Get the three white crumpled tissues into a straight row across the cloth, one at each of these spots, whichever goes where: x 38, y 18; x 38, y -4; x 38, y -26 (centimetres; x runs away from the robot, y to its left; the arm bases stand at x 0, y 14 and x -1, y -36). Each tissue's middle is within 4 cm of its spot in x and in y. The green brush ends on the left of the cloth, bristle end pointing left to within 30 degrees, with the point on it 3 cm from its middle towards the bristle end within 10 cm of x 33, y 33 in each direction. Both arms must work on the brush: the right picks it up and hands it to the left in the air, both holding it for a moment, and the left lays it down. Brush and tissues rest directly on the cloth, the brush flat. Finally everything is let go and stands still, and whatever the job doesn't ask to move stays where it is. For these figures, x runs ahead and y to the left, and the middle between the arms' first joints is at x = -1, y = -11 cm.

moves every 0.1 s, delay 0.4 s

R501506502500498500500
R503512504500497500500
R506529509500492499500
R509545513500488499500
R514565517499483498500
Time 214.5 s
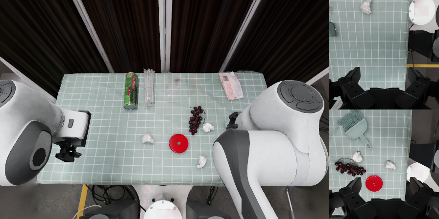C568 R555653277501600500501499400085e554568159 L431654279501600500496500400085e429569160

R517578520499479498500
R518585522498477498500
R517588523498476498500
R516588525498476498500
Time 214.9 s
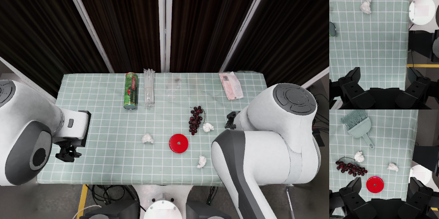C568 R556659280501600502507502400085e554567163 L431654279501600500496500400085e429569160

R515588526498476498500
R514582524498478498500
R513575522498479498500
R511558518498484498500
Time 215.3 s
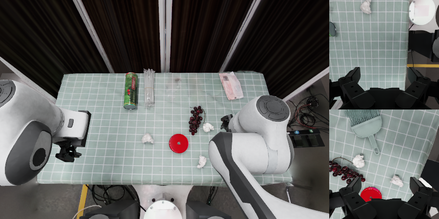C568 R562681286503600503527502404085e556562180 L431654279501600500496500400085e429569160

R508543517499487498500
R505526513499491499500
R503514509500494499500
R502507506500496499500
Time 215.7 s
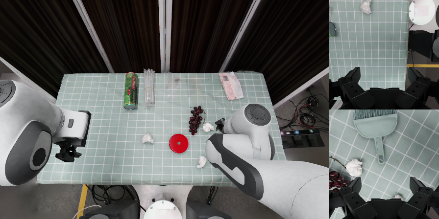C568 R566703291503600504546502411085e557561205 L431654279501600500496500400085e429569160

R501504504
R501504503
R501504502
R501504502
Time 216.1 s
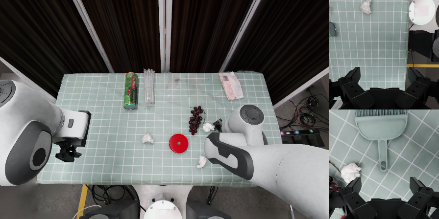C568 R567710294504600503552501415085e557563216 L431654279501600500496500400085e429569160

R501504501
R500503501
R500502501
hold
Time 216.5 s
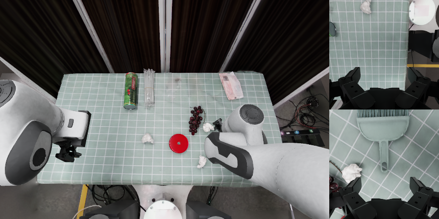C568 R567710294504600504554501416085e557563217 L431654279501600500496500400085e429569160

hold
hold
hold
hold
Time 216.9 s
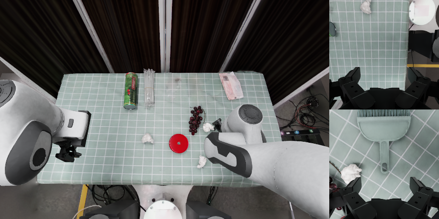C568 R567711295504600503554500416085e557564218 L431654279501600500496500400085e429569160

R501504499
R501508498
R503520497500501500489
R504531496499501501489
R505535495499501501488
R505536495
R504527497
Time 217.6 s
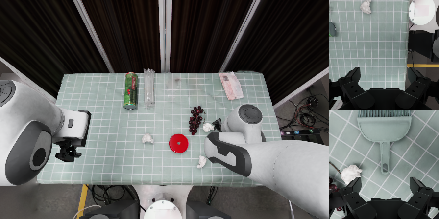C568 R567712295504600504554501416084e557564220 L431654279501600500496500400085e429569160

R504519500
R502510502
R502504503
R501501502
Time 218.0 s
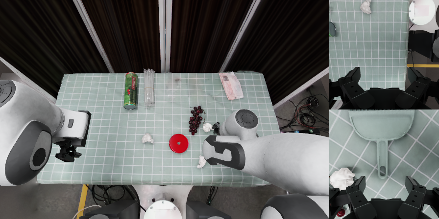C568 R568721294505600503555500416070e557567227 L431654279501600500496500400085e429569160

hold
R501500500500501501460
R500500500500501501460
R500500500500501501460
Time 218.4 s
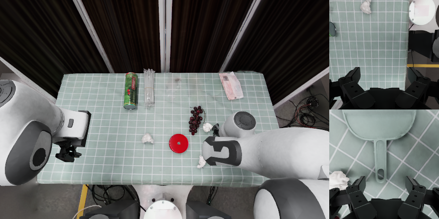C568 R569725293505600503555500416070e557569231 L431654279501600500496500400085e429569160

R499500500500501501460
R499500500500500500460
R499500500500500500460
R499500500500500500469
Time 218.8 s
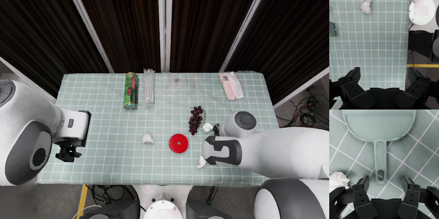C568 R569724294504600503554500416054e557569232 L431654279501600500496500400085e429569160

R499500500500500500479
R500500500500500500480
R500500500500500500480
R500500500500500500480
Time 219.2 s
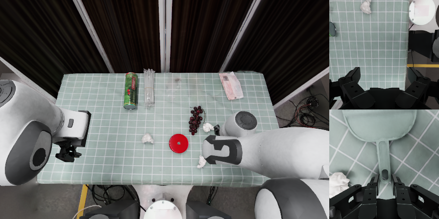C568 R569724294504600503554500416021e557569231 L431654279501600500496500400085e429569160

R500495500
R500491500
R497480500500498500490
R493469499500495500490
R480457497500487500490 L504502504500503497500
R468448495499480500490 L509504509500505495500
R452444492499470499490 L521510521499512488494
R441444488499463499490 L532516532498518482494
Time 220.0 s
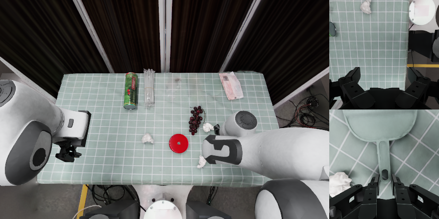C568 R569723295504600504554501416020e557569230 L431654279501600500496500400085e429569160

R434447485499458499490 L543523545495524476491
R432450484499456499490 L549529555492528472495
R433457484499456499490 L553532562489531471491
R434463485499456499490 L553535567487533472494
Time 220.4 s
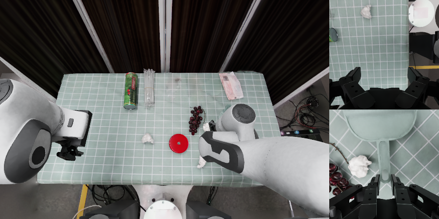C568 R560712297502600505570502429020e556564219 L434654281507600500490501400081e427568164

R434473486498456499490 L553537566484533474491
R434481489498456499490 L552537564482533476495
R434488491497456499490 L549540552483528480494
R434493493497456499490 L546543541485524484500
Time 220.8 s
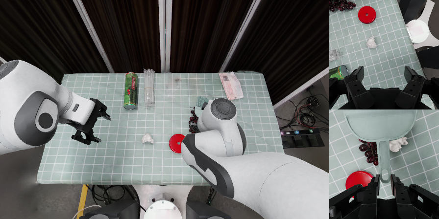C568 R539698296501600507594501467020e553561206 L449659292534593490464503407071e424562185

R434497494497456499490 L538543522490517489500
R434500496497456499490 L532539506493511493500
R440501497497459499490 L523528497496506496500
R446501498497463498490 L516517493498503497500
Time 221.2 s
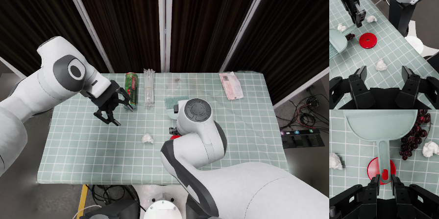C568 R518693294499600508599500512020e551561203 L465668306548580464439501421062e431564220

R460501498497472498490 L509507496500502497500
R471501499497480498490 L505503499
R485500499497488498490 L503503499
R494499499497494498490 L503503499
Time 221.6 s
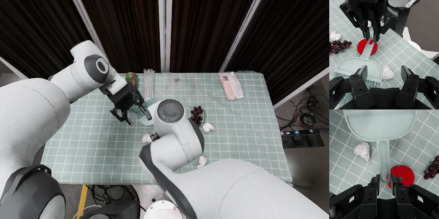C568 R499692294496600507584500554020e547562207 L474680308548574452430499428061e437571236

R499499498497497498490 L503503499
R500498497497499499490 L503503499
R501498496497499499490 L502503499
R501498496497499499490 L501503499
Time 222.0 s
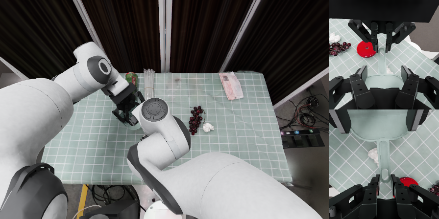C568 R490693294495600506572499570020e544563210 L475681307548573452430499429061e438571237

R500498497 L501503499
R500498498 L501503500
L500502500
hold
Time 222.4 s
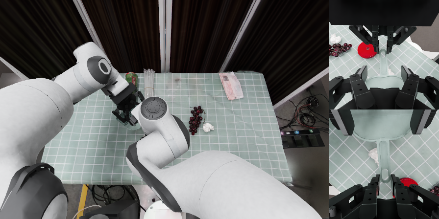C568 R489693294495600505570500571020e544563211 L475681307549573452429501429061e438571237

hold
hold
hold
L502503498
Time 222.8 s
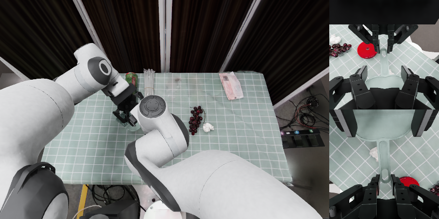C568 R489693293496600503570501571020e544563211 L476682307549572452429501429061e438571237

L504507496
L510516490
L514524485
L516527483500499501500
L515527483
L511520488
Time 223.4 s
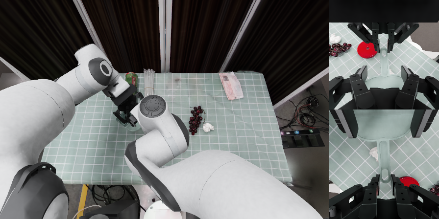C568 R489693293496600503570501571020e544563211 L476683307549573452429501429061e438571237

L507512492
L504505497
L502501499
hold
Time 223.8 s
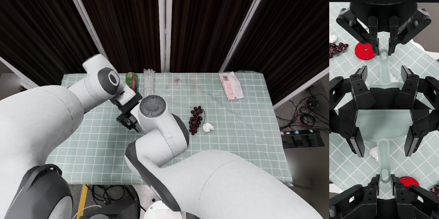C568 R489693293496600503570501571020e544563211 L481691302549573452430500429061e440572237

hold
L501499500500500500460
L501499500500500500460
L500499500500500500460
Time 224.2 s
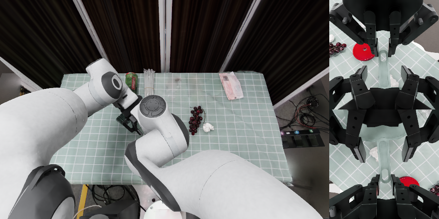C568 R489693293496600503570501571020e544563211 L482693301549573452430500428061e440572237

L500499500500500500460
L500499500500500500461
L500499500500500500470
L499499500500500500479
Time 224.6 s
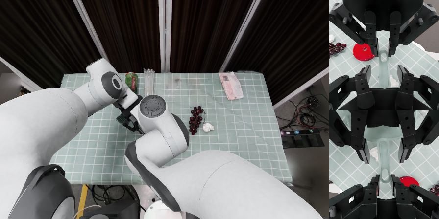C568 R489693293496600503570501571020e544563211 L482693301549573452430500428044e440572237

L499499500500500500480
L499499500500500500480
R500500500500500500531 L499499500500500500480
R500500500500500500531
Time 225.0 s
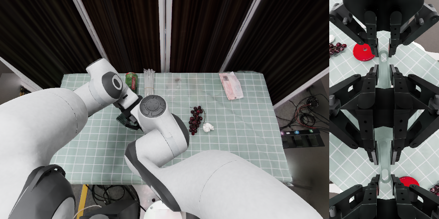C568 R489692294496600503570501571020e544563211 L482693301549573452430500428021e440572237

R501495500500500500531
R501490499500500500522
R505483500500500500514 L494500498500499500490
R509478500500500499506 L489500496500497500490
R523482504500500499505 L474501491500492500490
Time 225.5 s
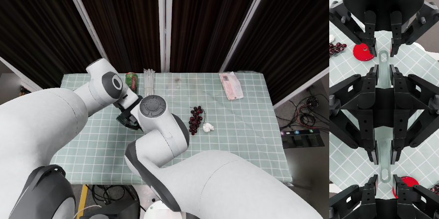C568 R489692294496600503570501571032e544563211 L482693301549573452430500428021e440572237

R535488508499499499500 L461502486500487499490
R553505512499498499508 L444502479501481499490
R566520516498498498506 L432501474501477499490
R574532517498498498510 L425500470501475499490
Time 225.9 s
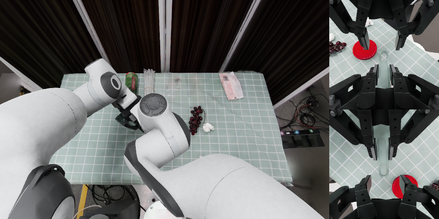C568 R490688293496600503570501571052e545562208 L480693301549573453431500427021e440571237

R575538520499498499506 L425499469501474499490
R574542523500497499511 L427499469502474499490
R572544524501497499506 L429501470502475499490
R571545525501497498511 L431505471502477499490
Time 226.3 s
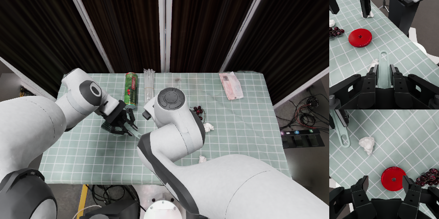C568 R505688296497600502569501573061e549561206 L463696297557573462445499416021e434569232

R571546526500496498506 L431510472502479499490
R564542525500496498510 L432516474501482500490
R558539524500497498506 L432522475501485500490
R543531523501498498506 L433527477500487501490
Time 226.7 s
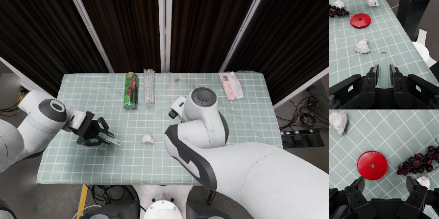C568 R528698300498600500567502574073e551562212 L439697289565573478469500405021e426565224

R531525522 L433533479499489501490
R517517518 L441540482498491501490
R508512516 L449545487498493500490
R504508514 L463547494498496500490
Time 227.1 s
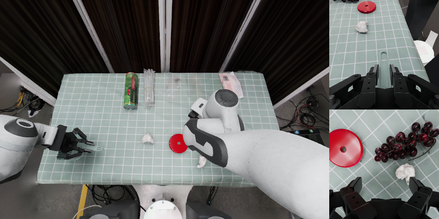C568 R547708303499600499565502576083e552565221 L418701281569572493488502401021e420565221

R503507513 L474547499
R503507512 L485541503
R503507511 L491535505
R503507509 L495526506
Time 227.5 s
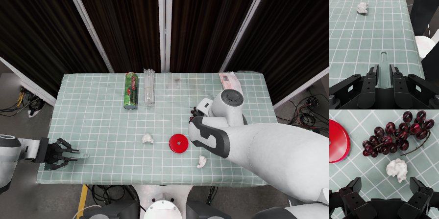C568 R552711305500600498564501577085e552566225 L401710275569572502500503400021e415568228

R502506507 L495519505
R501504504 L495512505
R499501502 L495508505
L496506505
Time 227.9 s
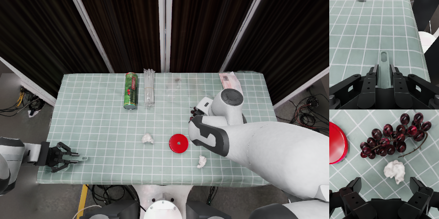C568 R553712307500600500564500577085e552567227 L397720273569573502501501400021e412574239

R499498499 L496505505
R499498498 L497506504
R500498498 L497505503
R500498498 L498505502
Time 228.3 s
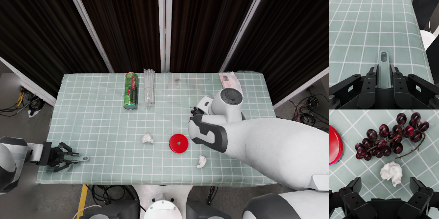C568 R553714309500600500564500577085e552568229 L397722274569573501500501400021e412576242

R500498498 L499503501
R500498498
R500498498
R500498498
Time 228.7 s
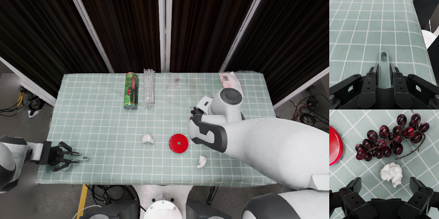C568 R553714309500600500564500577085e552568229 L396723275569573501500501400021e411577242

R500498498 L501498500
R500498498 L501498500
R500499497 L501498500
R500500497 L501498500
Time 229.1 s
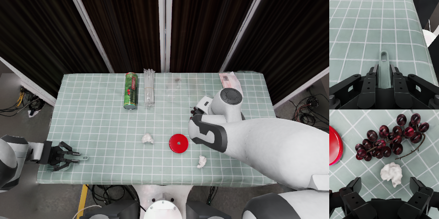C568 R553714309500600500564500577085e552568229 L396724275569573500500500400021e410578243

R500500498 L501498500
L501498500
L501498500
L501498500
R503503503499497500500 L501498500500499500525
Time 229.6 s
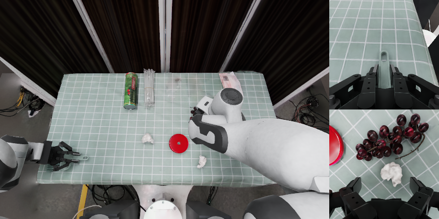C568 R553713308500600500564500577085e552568228 L396724275569573500500500400021e410578243

R505505505499495500500 L500498500500499500525
R507514508499493500495 L497494500500500500525
R508522510499492500495 L494490499500500500517
R506531511499494500492 L485479499500500500515
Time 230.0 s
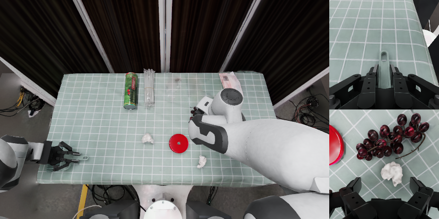C568 R553713308500600500564500577085e552568228 L396724275569573500500501400021e410578243

R504537511500496500500 L477468497500500500506
R501534511 L465453497499500500520
R500528510 L458442497498499500514
R500519511 L457440497497499500526
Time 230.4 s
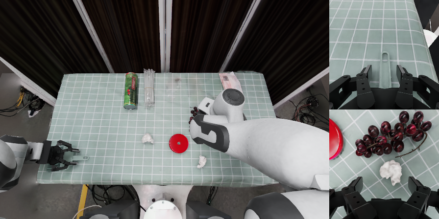C568 R555715308500600499559501580079e552568230 L396723275569573501500501400046e410577242

R500512511 L459442497497499501517
R500508511500499500460 L469456496497500501519
R500506510500499500460 L479469496496500501513
R500506509500499500460 L489484496495500500500
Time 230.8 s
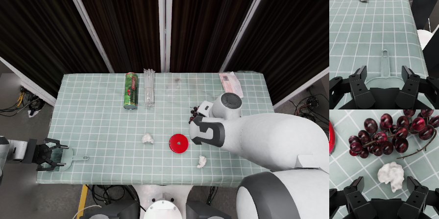C568 R556722308500600499558501582075e552572236 L386711275569572502500503400064e410573236

R500506508500499500460 L495494495495500500500
R500506507500499500460 L498499495495500500500
R501505505500499500460 L498500494495500500500
R501498503500500500464 L498500494495500500500
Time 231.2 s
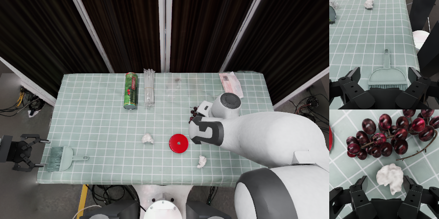C568 R555723309500600499558501582059e552573237 L377697276569573504500505400085e409570229

R501490501500500500472 L498501494495500501500
R500477500500500500472 L498501496496500501500
R500465498500500500472 L498500498
R500461496
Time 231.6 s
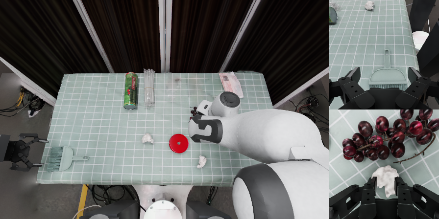C568 R555724311500600499557501582028e552573239 L376696276569572504501505400085e409569228

R501461493
R502470491
R503480489
R504488487
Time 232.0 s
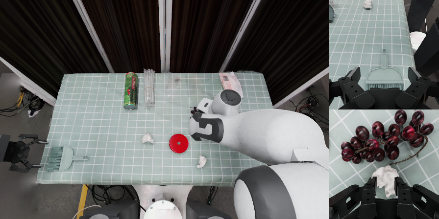C568 R555721313499600501557500582028e552573237 L376696275568573502501501400085e409569228

R504492487497500498490
R503493488
R501494492
R499495496
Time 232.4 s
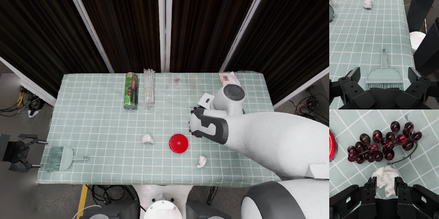C568 R555714314498600501557500582028e553570232 L376696275568573501501501400085e409569228

R498497498
R498500500
R498501501
R498502501
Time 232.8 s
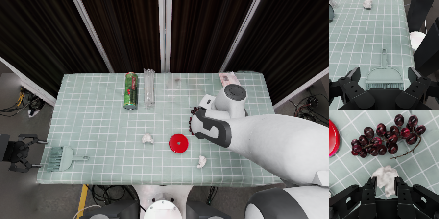C568 R556713311500600499556501583028e553568230 L376696275568573501501501400085e409569228

R499502502
R500502502
R501502502
R501502502
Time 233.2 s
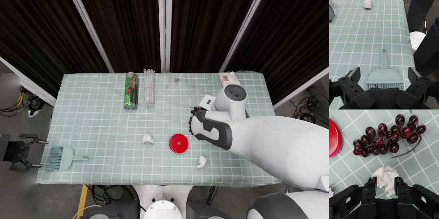C568 R556712310500600499557501582028e553568229 L376696275568573501501501400085e409569228

R500502502
R500502502
R500502502
R497498498
R495494495
R486489483
R479484471
R469483454
R462482442
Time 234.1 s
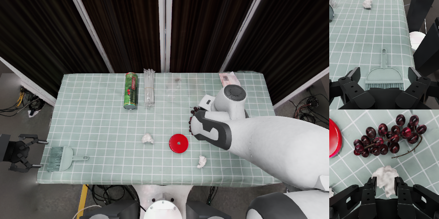C568 R555712310500600499557501582028e553568229 L376696275568573501501501400085e409569228

R462491439
R465500441
R475514455503500501490
R483524468504501501490
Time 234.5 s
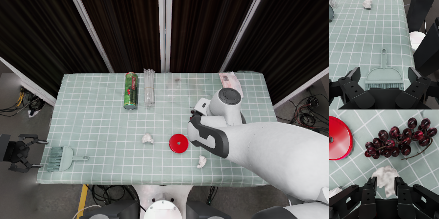C568 R550711304501600498557501582028e552566224 L376696275568573501501501400085e409569228

R491531482504501501490
R496534491503501501490
R498531498
R498528501
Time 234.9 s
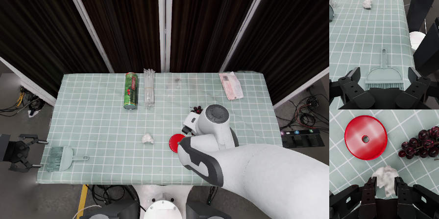C568 R539712289500600497556502583028e551563217 L376696275568573501501501400085e409569228

R497520503
R497513505
R496507506
R496503507
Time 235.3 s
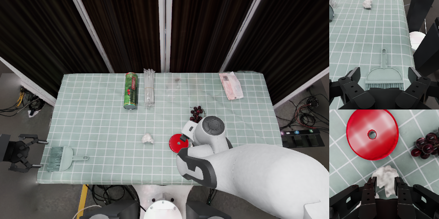C568 R538720285500600498556501583028e549565222 L376696275568573501501501400085e409569228

R496502507502501501540
R496502506502501501540
R496502505502501501540
R497502504502501501533
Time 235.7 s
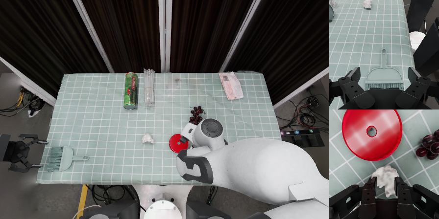C568 R538724284501600497556502583028e548567226 L376696275568573501501501400085e409569228

R499501502501501501525
R500500501501501501516
R502499501500500500507
R502499501
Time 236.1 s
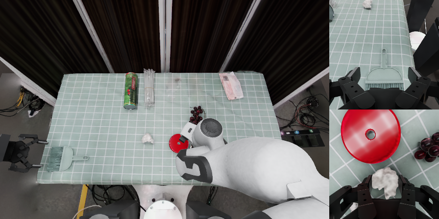C568 R538724285500600499556501583049e548567227 L376696275568573501501501400085e409569228

R502499500
hold
hold
hold
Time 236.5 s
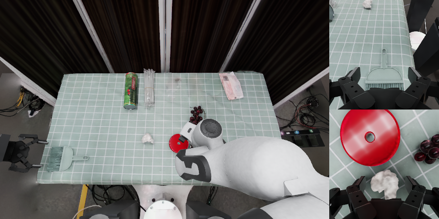C568 R537725286500600500557501582070e548568228 L376696275568573501501501400085e409569228

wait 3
R501495499
R501490499
R502481498500502500500
R502472497500504500500
R504467493500511500500
R505465489500517500500
R507473481500527500505
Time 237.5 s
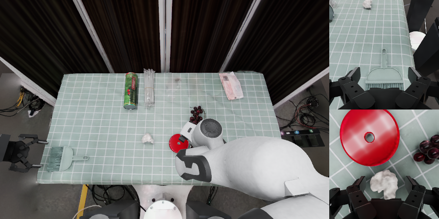C568 R537724286500600500557500582069e548567227 L376696275568573501500501400085e409569228

R508481476499534500505
R510489472499539500507
R510494471499542500500
R511496471499544500500
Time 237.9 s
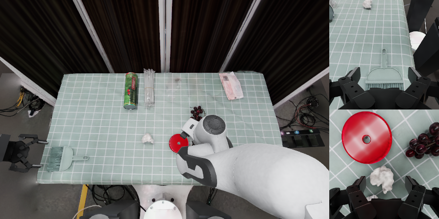C568 R538718286500600500565500576070e550565220 L376696275568573501500501400085e409569228

R510496472499545500500
R510496473500545500505
R509496474500544500505
R507496476501540500506
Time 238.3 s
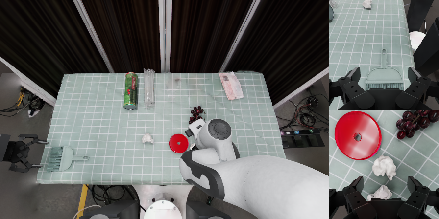C568 R541715281499600499588501548077e552563213 L376696275568573501500501400085e409569228

R505496479501536500500
R503496483501528500500
R501496487502522500500
R499496491502514500500
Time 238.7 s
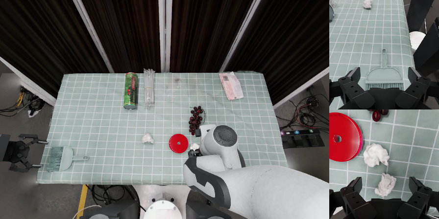C568 R544715274499600498600501506083e553562209 L376696275568573501501501400085e409569228

R498497493502509500500
R497497495502506500500
R498497495502505500500
R498498496502504501500
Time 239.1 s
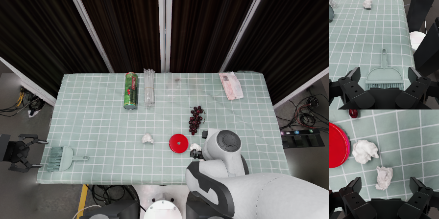C568 R546715270500600497598500481085e553561206 L376696275568573501501501400085e409569228

R498498496502504501500
R498498496501503501500
R498498497
R498499499
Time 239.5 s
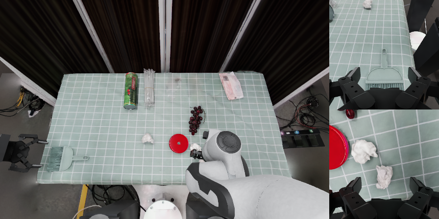C568 R546715270500600498597500477085e553561205 L376696275568573501501501400085e409569228

hold
hold
hold
hold
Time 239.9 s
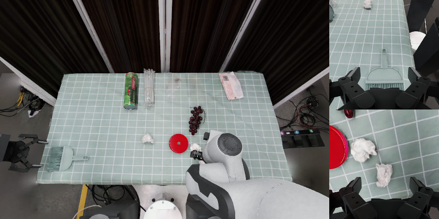C568 R546714269499600499597501475085e553561204 L376696275568573501501501400085e409569228

R499504500
R498508500
R498516499500499500485
R497525498499499500485
R497530497498499500482
R496533498497499500491
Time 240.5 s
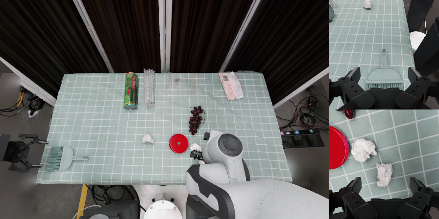C568 R546714269499600499597501474085e553561204 L376696275568573501501501400085e409569228

R497528499497499500494
R497522502
R498514505
R498509506
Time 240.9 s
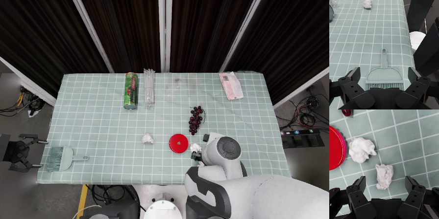C568 R545718268499600500596501473067e552562209 L376696275568573501501501400085e409569228

R498506506499497500460
R498505506500497500460
R499504505500497500460
R499504504499498500460
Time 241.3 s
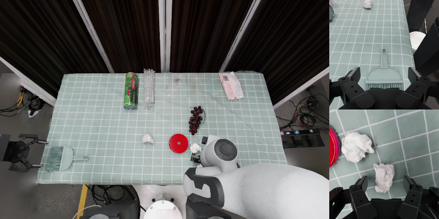C568 R545723267499600499596501472063e551563217 L376696275568573501501501400085e409569228

R500503503499498500460
R501502502499499500467
R502495501500500500476
R502489499500500500481
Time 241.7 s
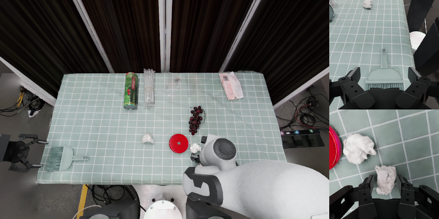C568 R544724268499600499596501474037e551564218 L376696275568573501501501400085e409569228

R502476499500500500481
R501463498499500500481
R501459498
R501460497
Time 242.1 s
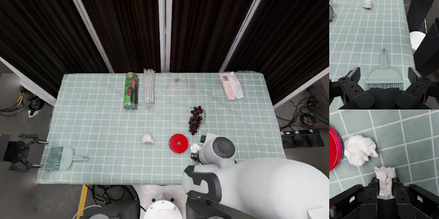C568 R544725269499600499597501475019e551564219 L376696275568573501501501400085e409569228

R502470495
R503480492
R504489490
R505493488
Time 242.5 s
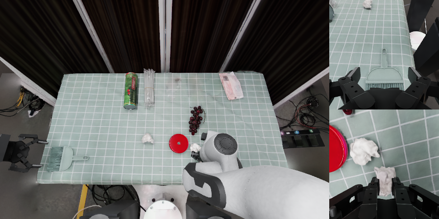C568 R544719270498600498597501475019e552562212 L376696275568573501501501400085e409569228

R505495489
R504495489
R504494492
R502495495
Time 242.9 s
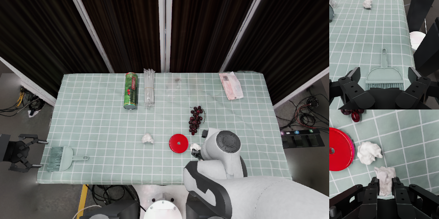C568 R544714271498600499597502475019e553561204 L376696275568573501501501400085e409569228

R501496497
R500498499
hold
hold
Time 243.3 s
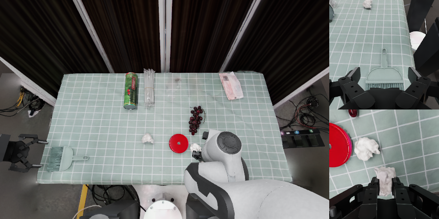C568 R544713269498600497597501476019e553561202 L376696275568573501501501400085e409569228

R500502501
R500502501
R500502501
R500502501
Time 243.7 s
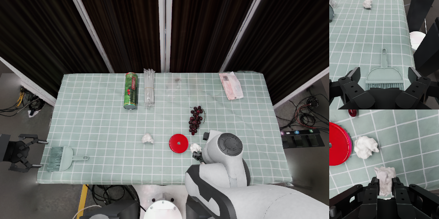C568 R545712268499600498597501475019e554560199 L376696275568573501501501400085e409569228

R500502501
R500502501
R500502501
R500501502
R500501502
R500500503
R500500503
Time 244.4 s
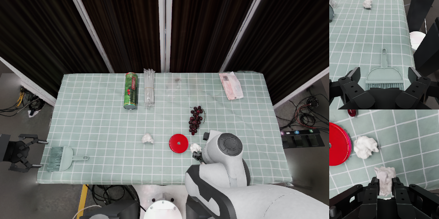C568 R545712268499600498597501475019e554560199 L376696275568573501501501400085e409569228

R493498504
R487496504
R468493506
R452492508
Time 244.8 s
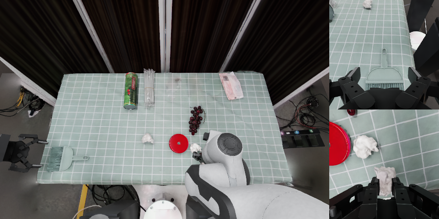C568 R545712268499600497597501475019e554560200 L376696275568573501501501400085e409569228

R431493510
R417494512
R409498512
R407501513498502501490
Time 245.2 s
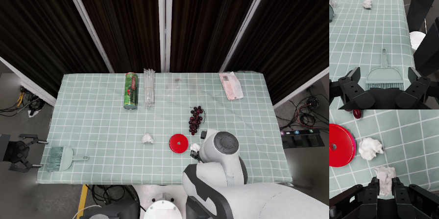C568 R541711270499600499597500475019e553561200 L376696275568573501501501400085e409569228

R408503514
R410504515
R411505517
R411505518
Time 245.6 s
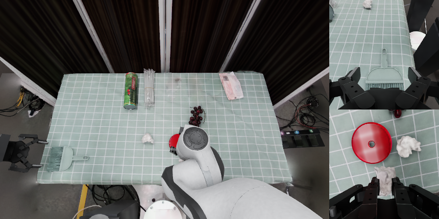C568 R518709274500600500597500476019e548561204 L376696275568573501501501400085e409569228

R411506518
R410507518
R410509518499500499490
R410511519
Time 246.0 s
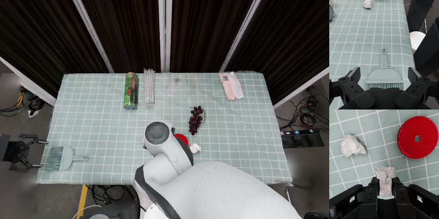C568 R491708278499600500597501475018e541564214 L376696275568573501501501400085e409569228

R410514519
R410515520
R412518521
R415520522
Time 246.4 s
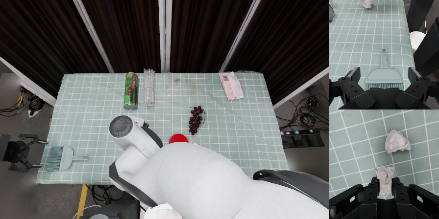C568 R465709282498600500597502475018e532570226 L376696275568573501501501400085e409569228

R428525520
R441530518
R461532514
R476531511
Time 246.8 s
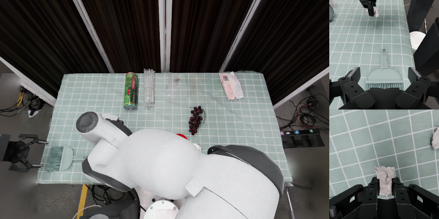C568 R439712286498600500597502475018e520581236 L376696275568573501501501400085e409569228

R487523508
R492513506
R493503504
R494500504
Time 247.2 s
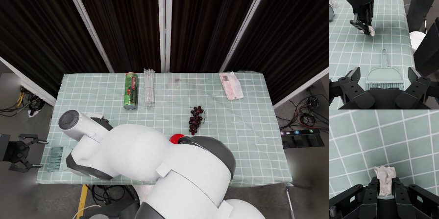C568 R424721290498600498597501475018e510593242 L376696275568573501501501400085e409569228

R495500503501500499539
R495499502501500499539
R496499502501500499539
R496499500501499499530
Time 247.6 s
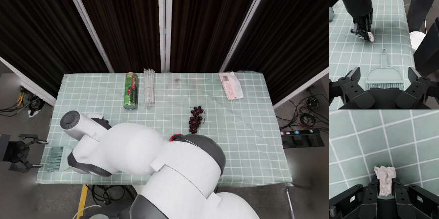C568 R422725291499600498597501474018e508597244 L376696275568573501501501400085e409569228

R497498500501499499521
R499497499500500499513
R500498500
R501499501
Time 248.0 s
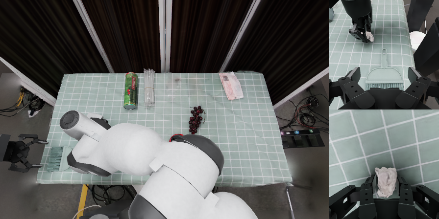C568 R421726291499600499597501474040e507598244 L376696275568573501501501400085e409569228

hold
hold
hold
hold
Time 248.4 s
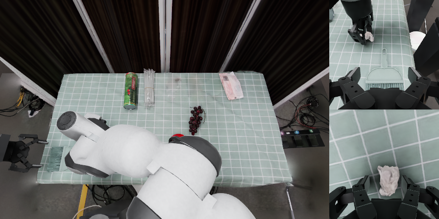C568 R421725291500600499597500475057e506598243 L376696275568573501501501400085e409569228

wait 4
R500496498
R500492499
R500480499
R500469499
R501451498500500501512
R502438497500500501512
R503435497499500501520
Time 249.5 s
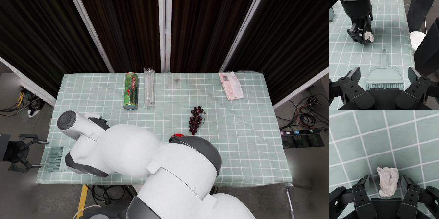C568 R421725292500600499597499474057e506598243 L376696275568573501501501400085e409569228

R506438496499499501512
R507452495499499501515
R508466495499498500507
R508482494
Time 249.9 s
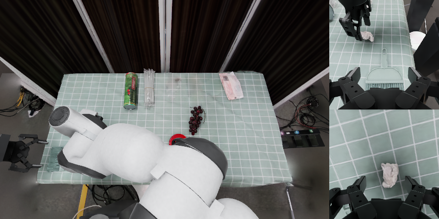C568 R419714292500600500596500474069e508594241 L376696275568573501501501400085e409569228

R508492494498497500500
R507497495498497501500
R507498495498497501500
R506498496498497501500
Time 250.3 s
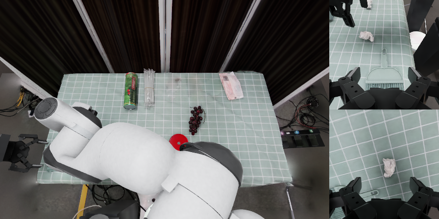C568 R419700293500600501596500472085e512587237 L376696275568573501501501400085e409569228

R506497495498497501500
R505497496
R504497497
R502497498
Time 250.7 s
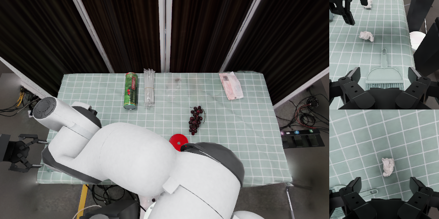C568 R420699292500600500596500473085e512587237 L376696275568573501501501400085e409569228

R501498499
hold
hold
R499501501
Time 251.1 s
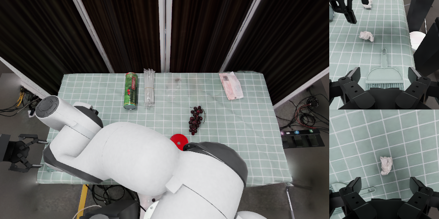C568 R421699292500600499597500475085e513586237 L376696275568573501501501400085e409569228

R498501502
R498501502
R498501502
R498501502
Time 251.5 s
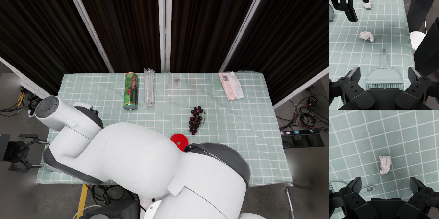C568 R421698291500600499597500475085e514585237 L376696275568573501501501400085e409569228

R498501501
R498501501
R498501501
R498501501
R499502501
R499502501
R499502500
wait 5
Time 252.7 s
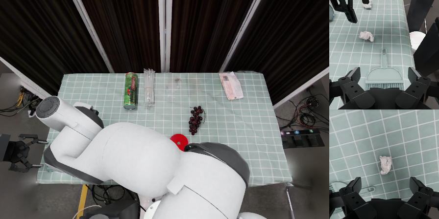C568 R421698291500600499597500475085e514585237 L376696275568573501501501400085e409569228

done
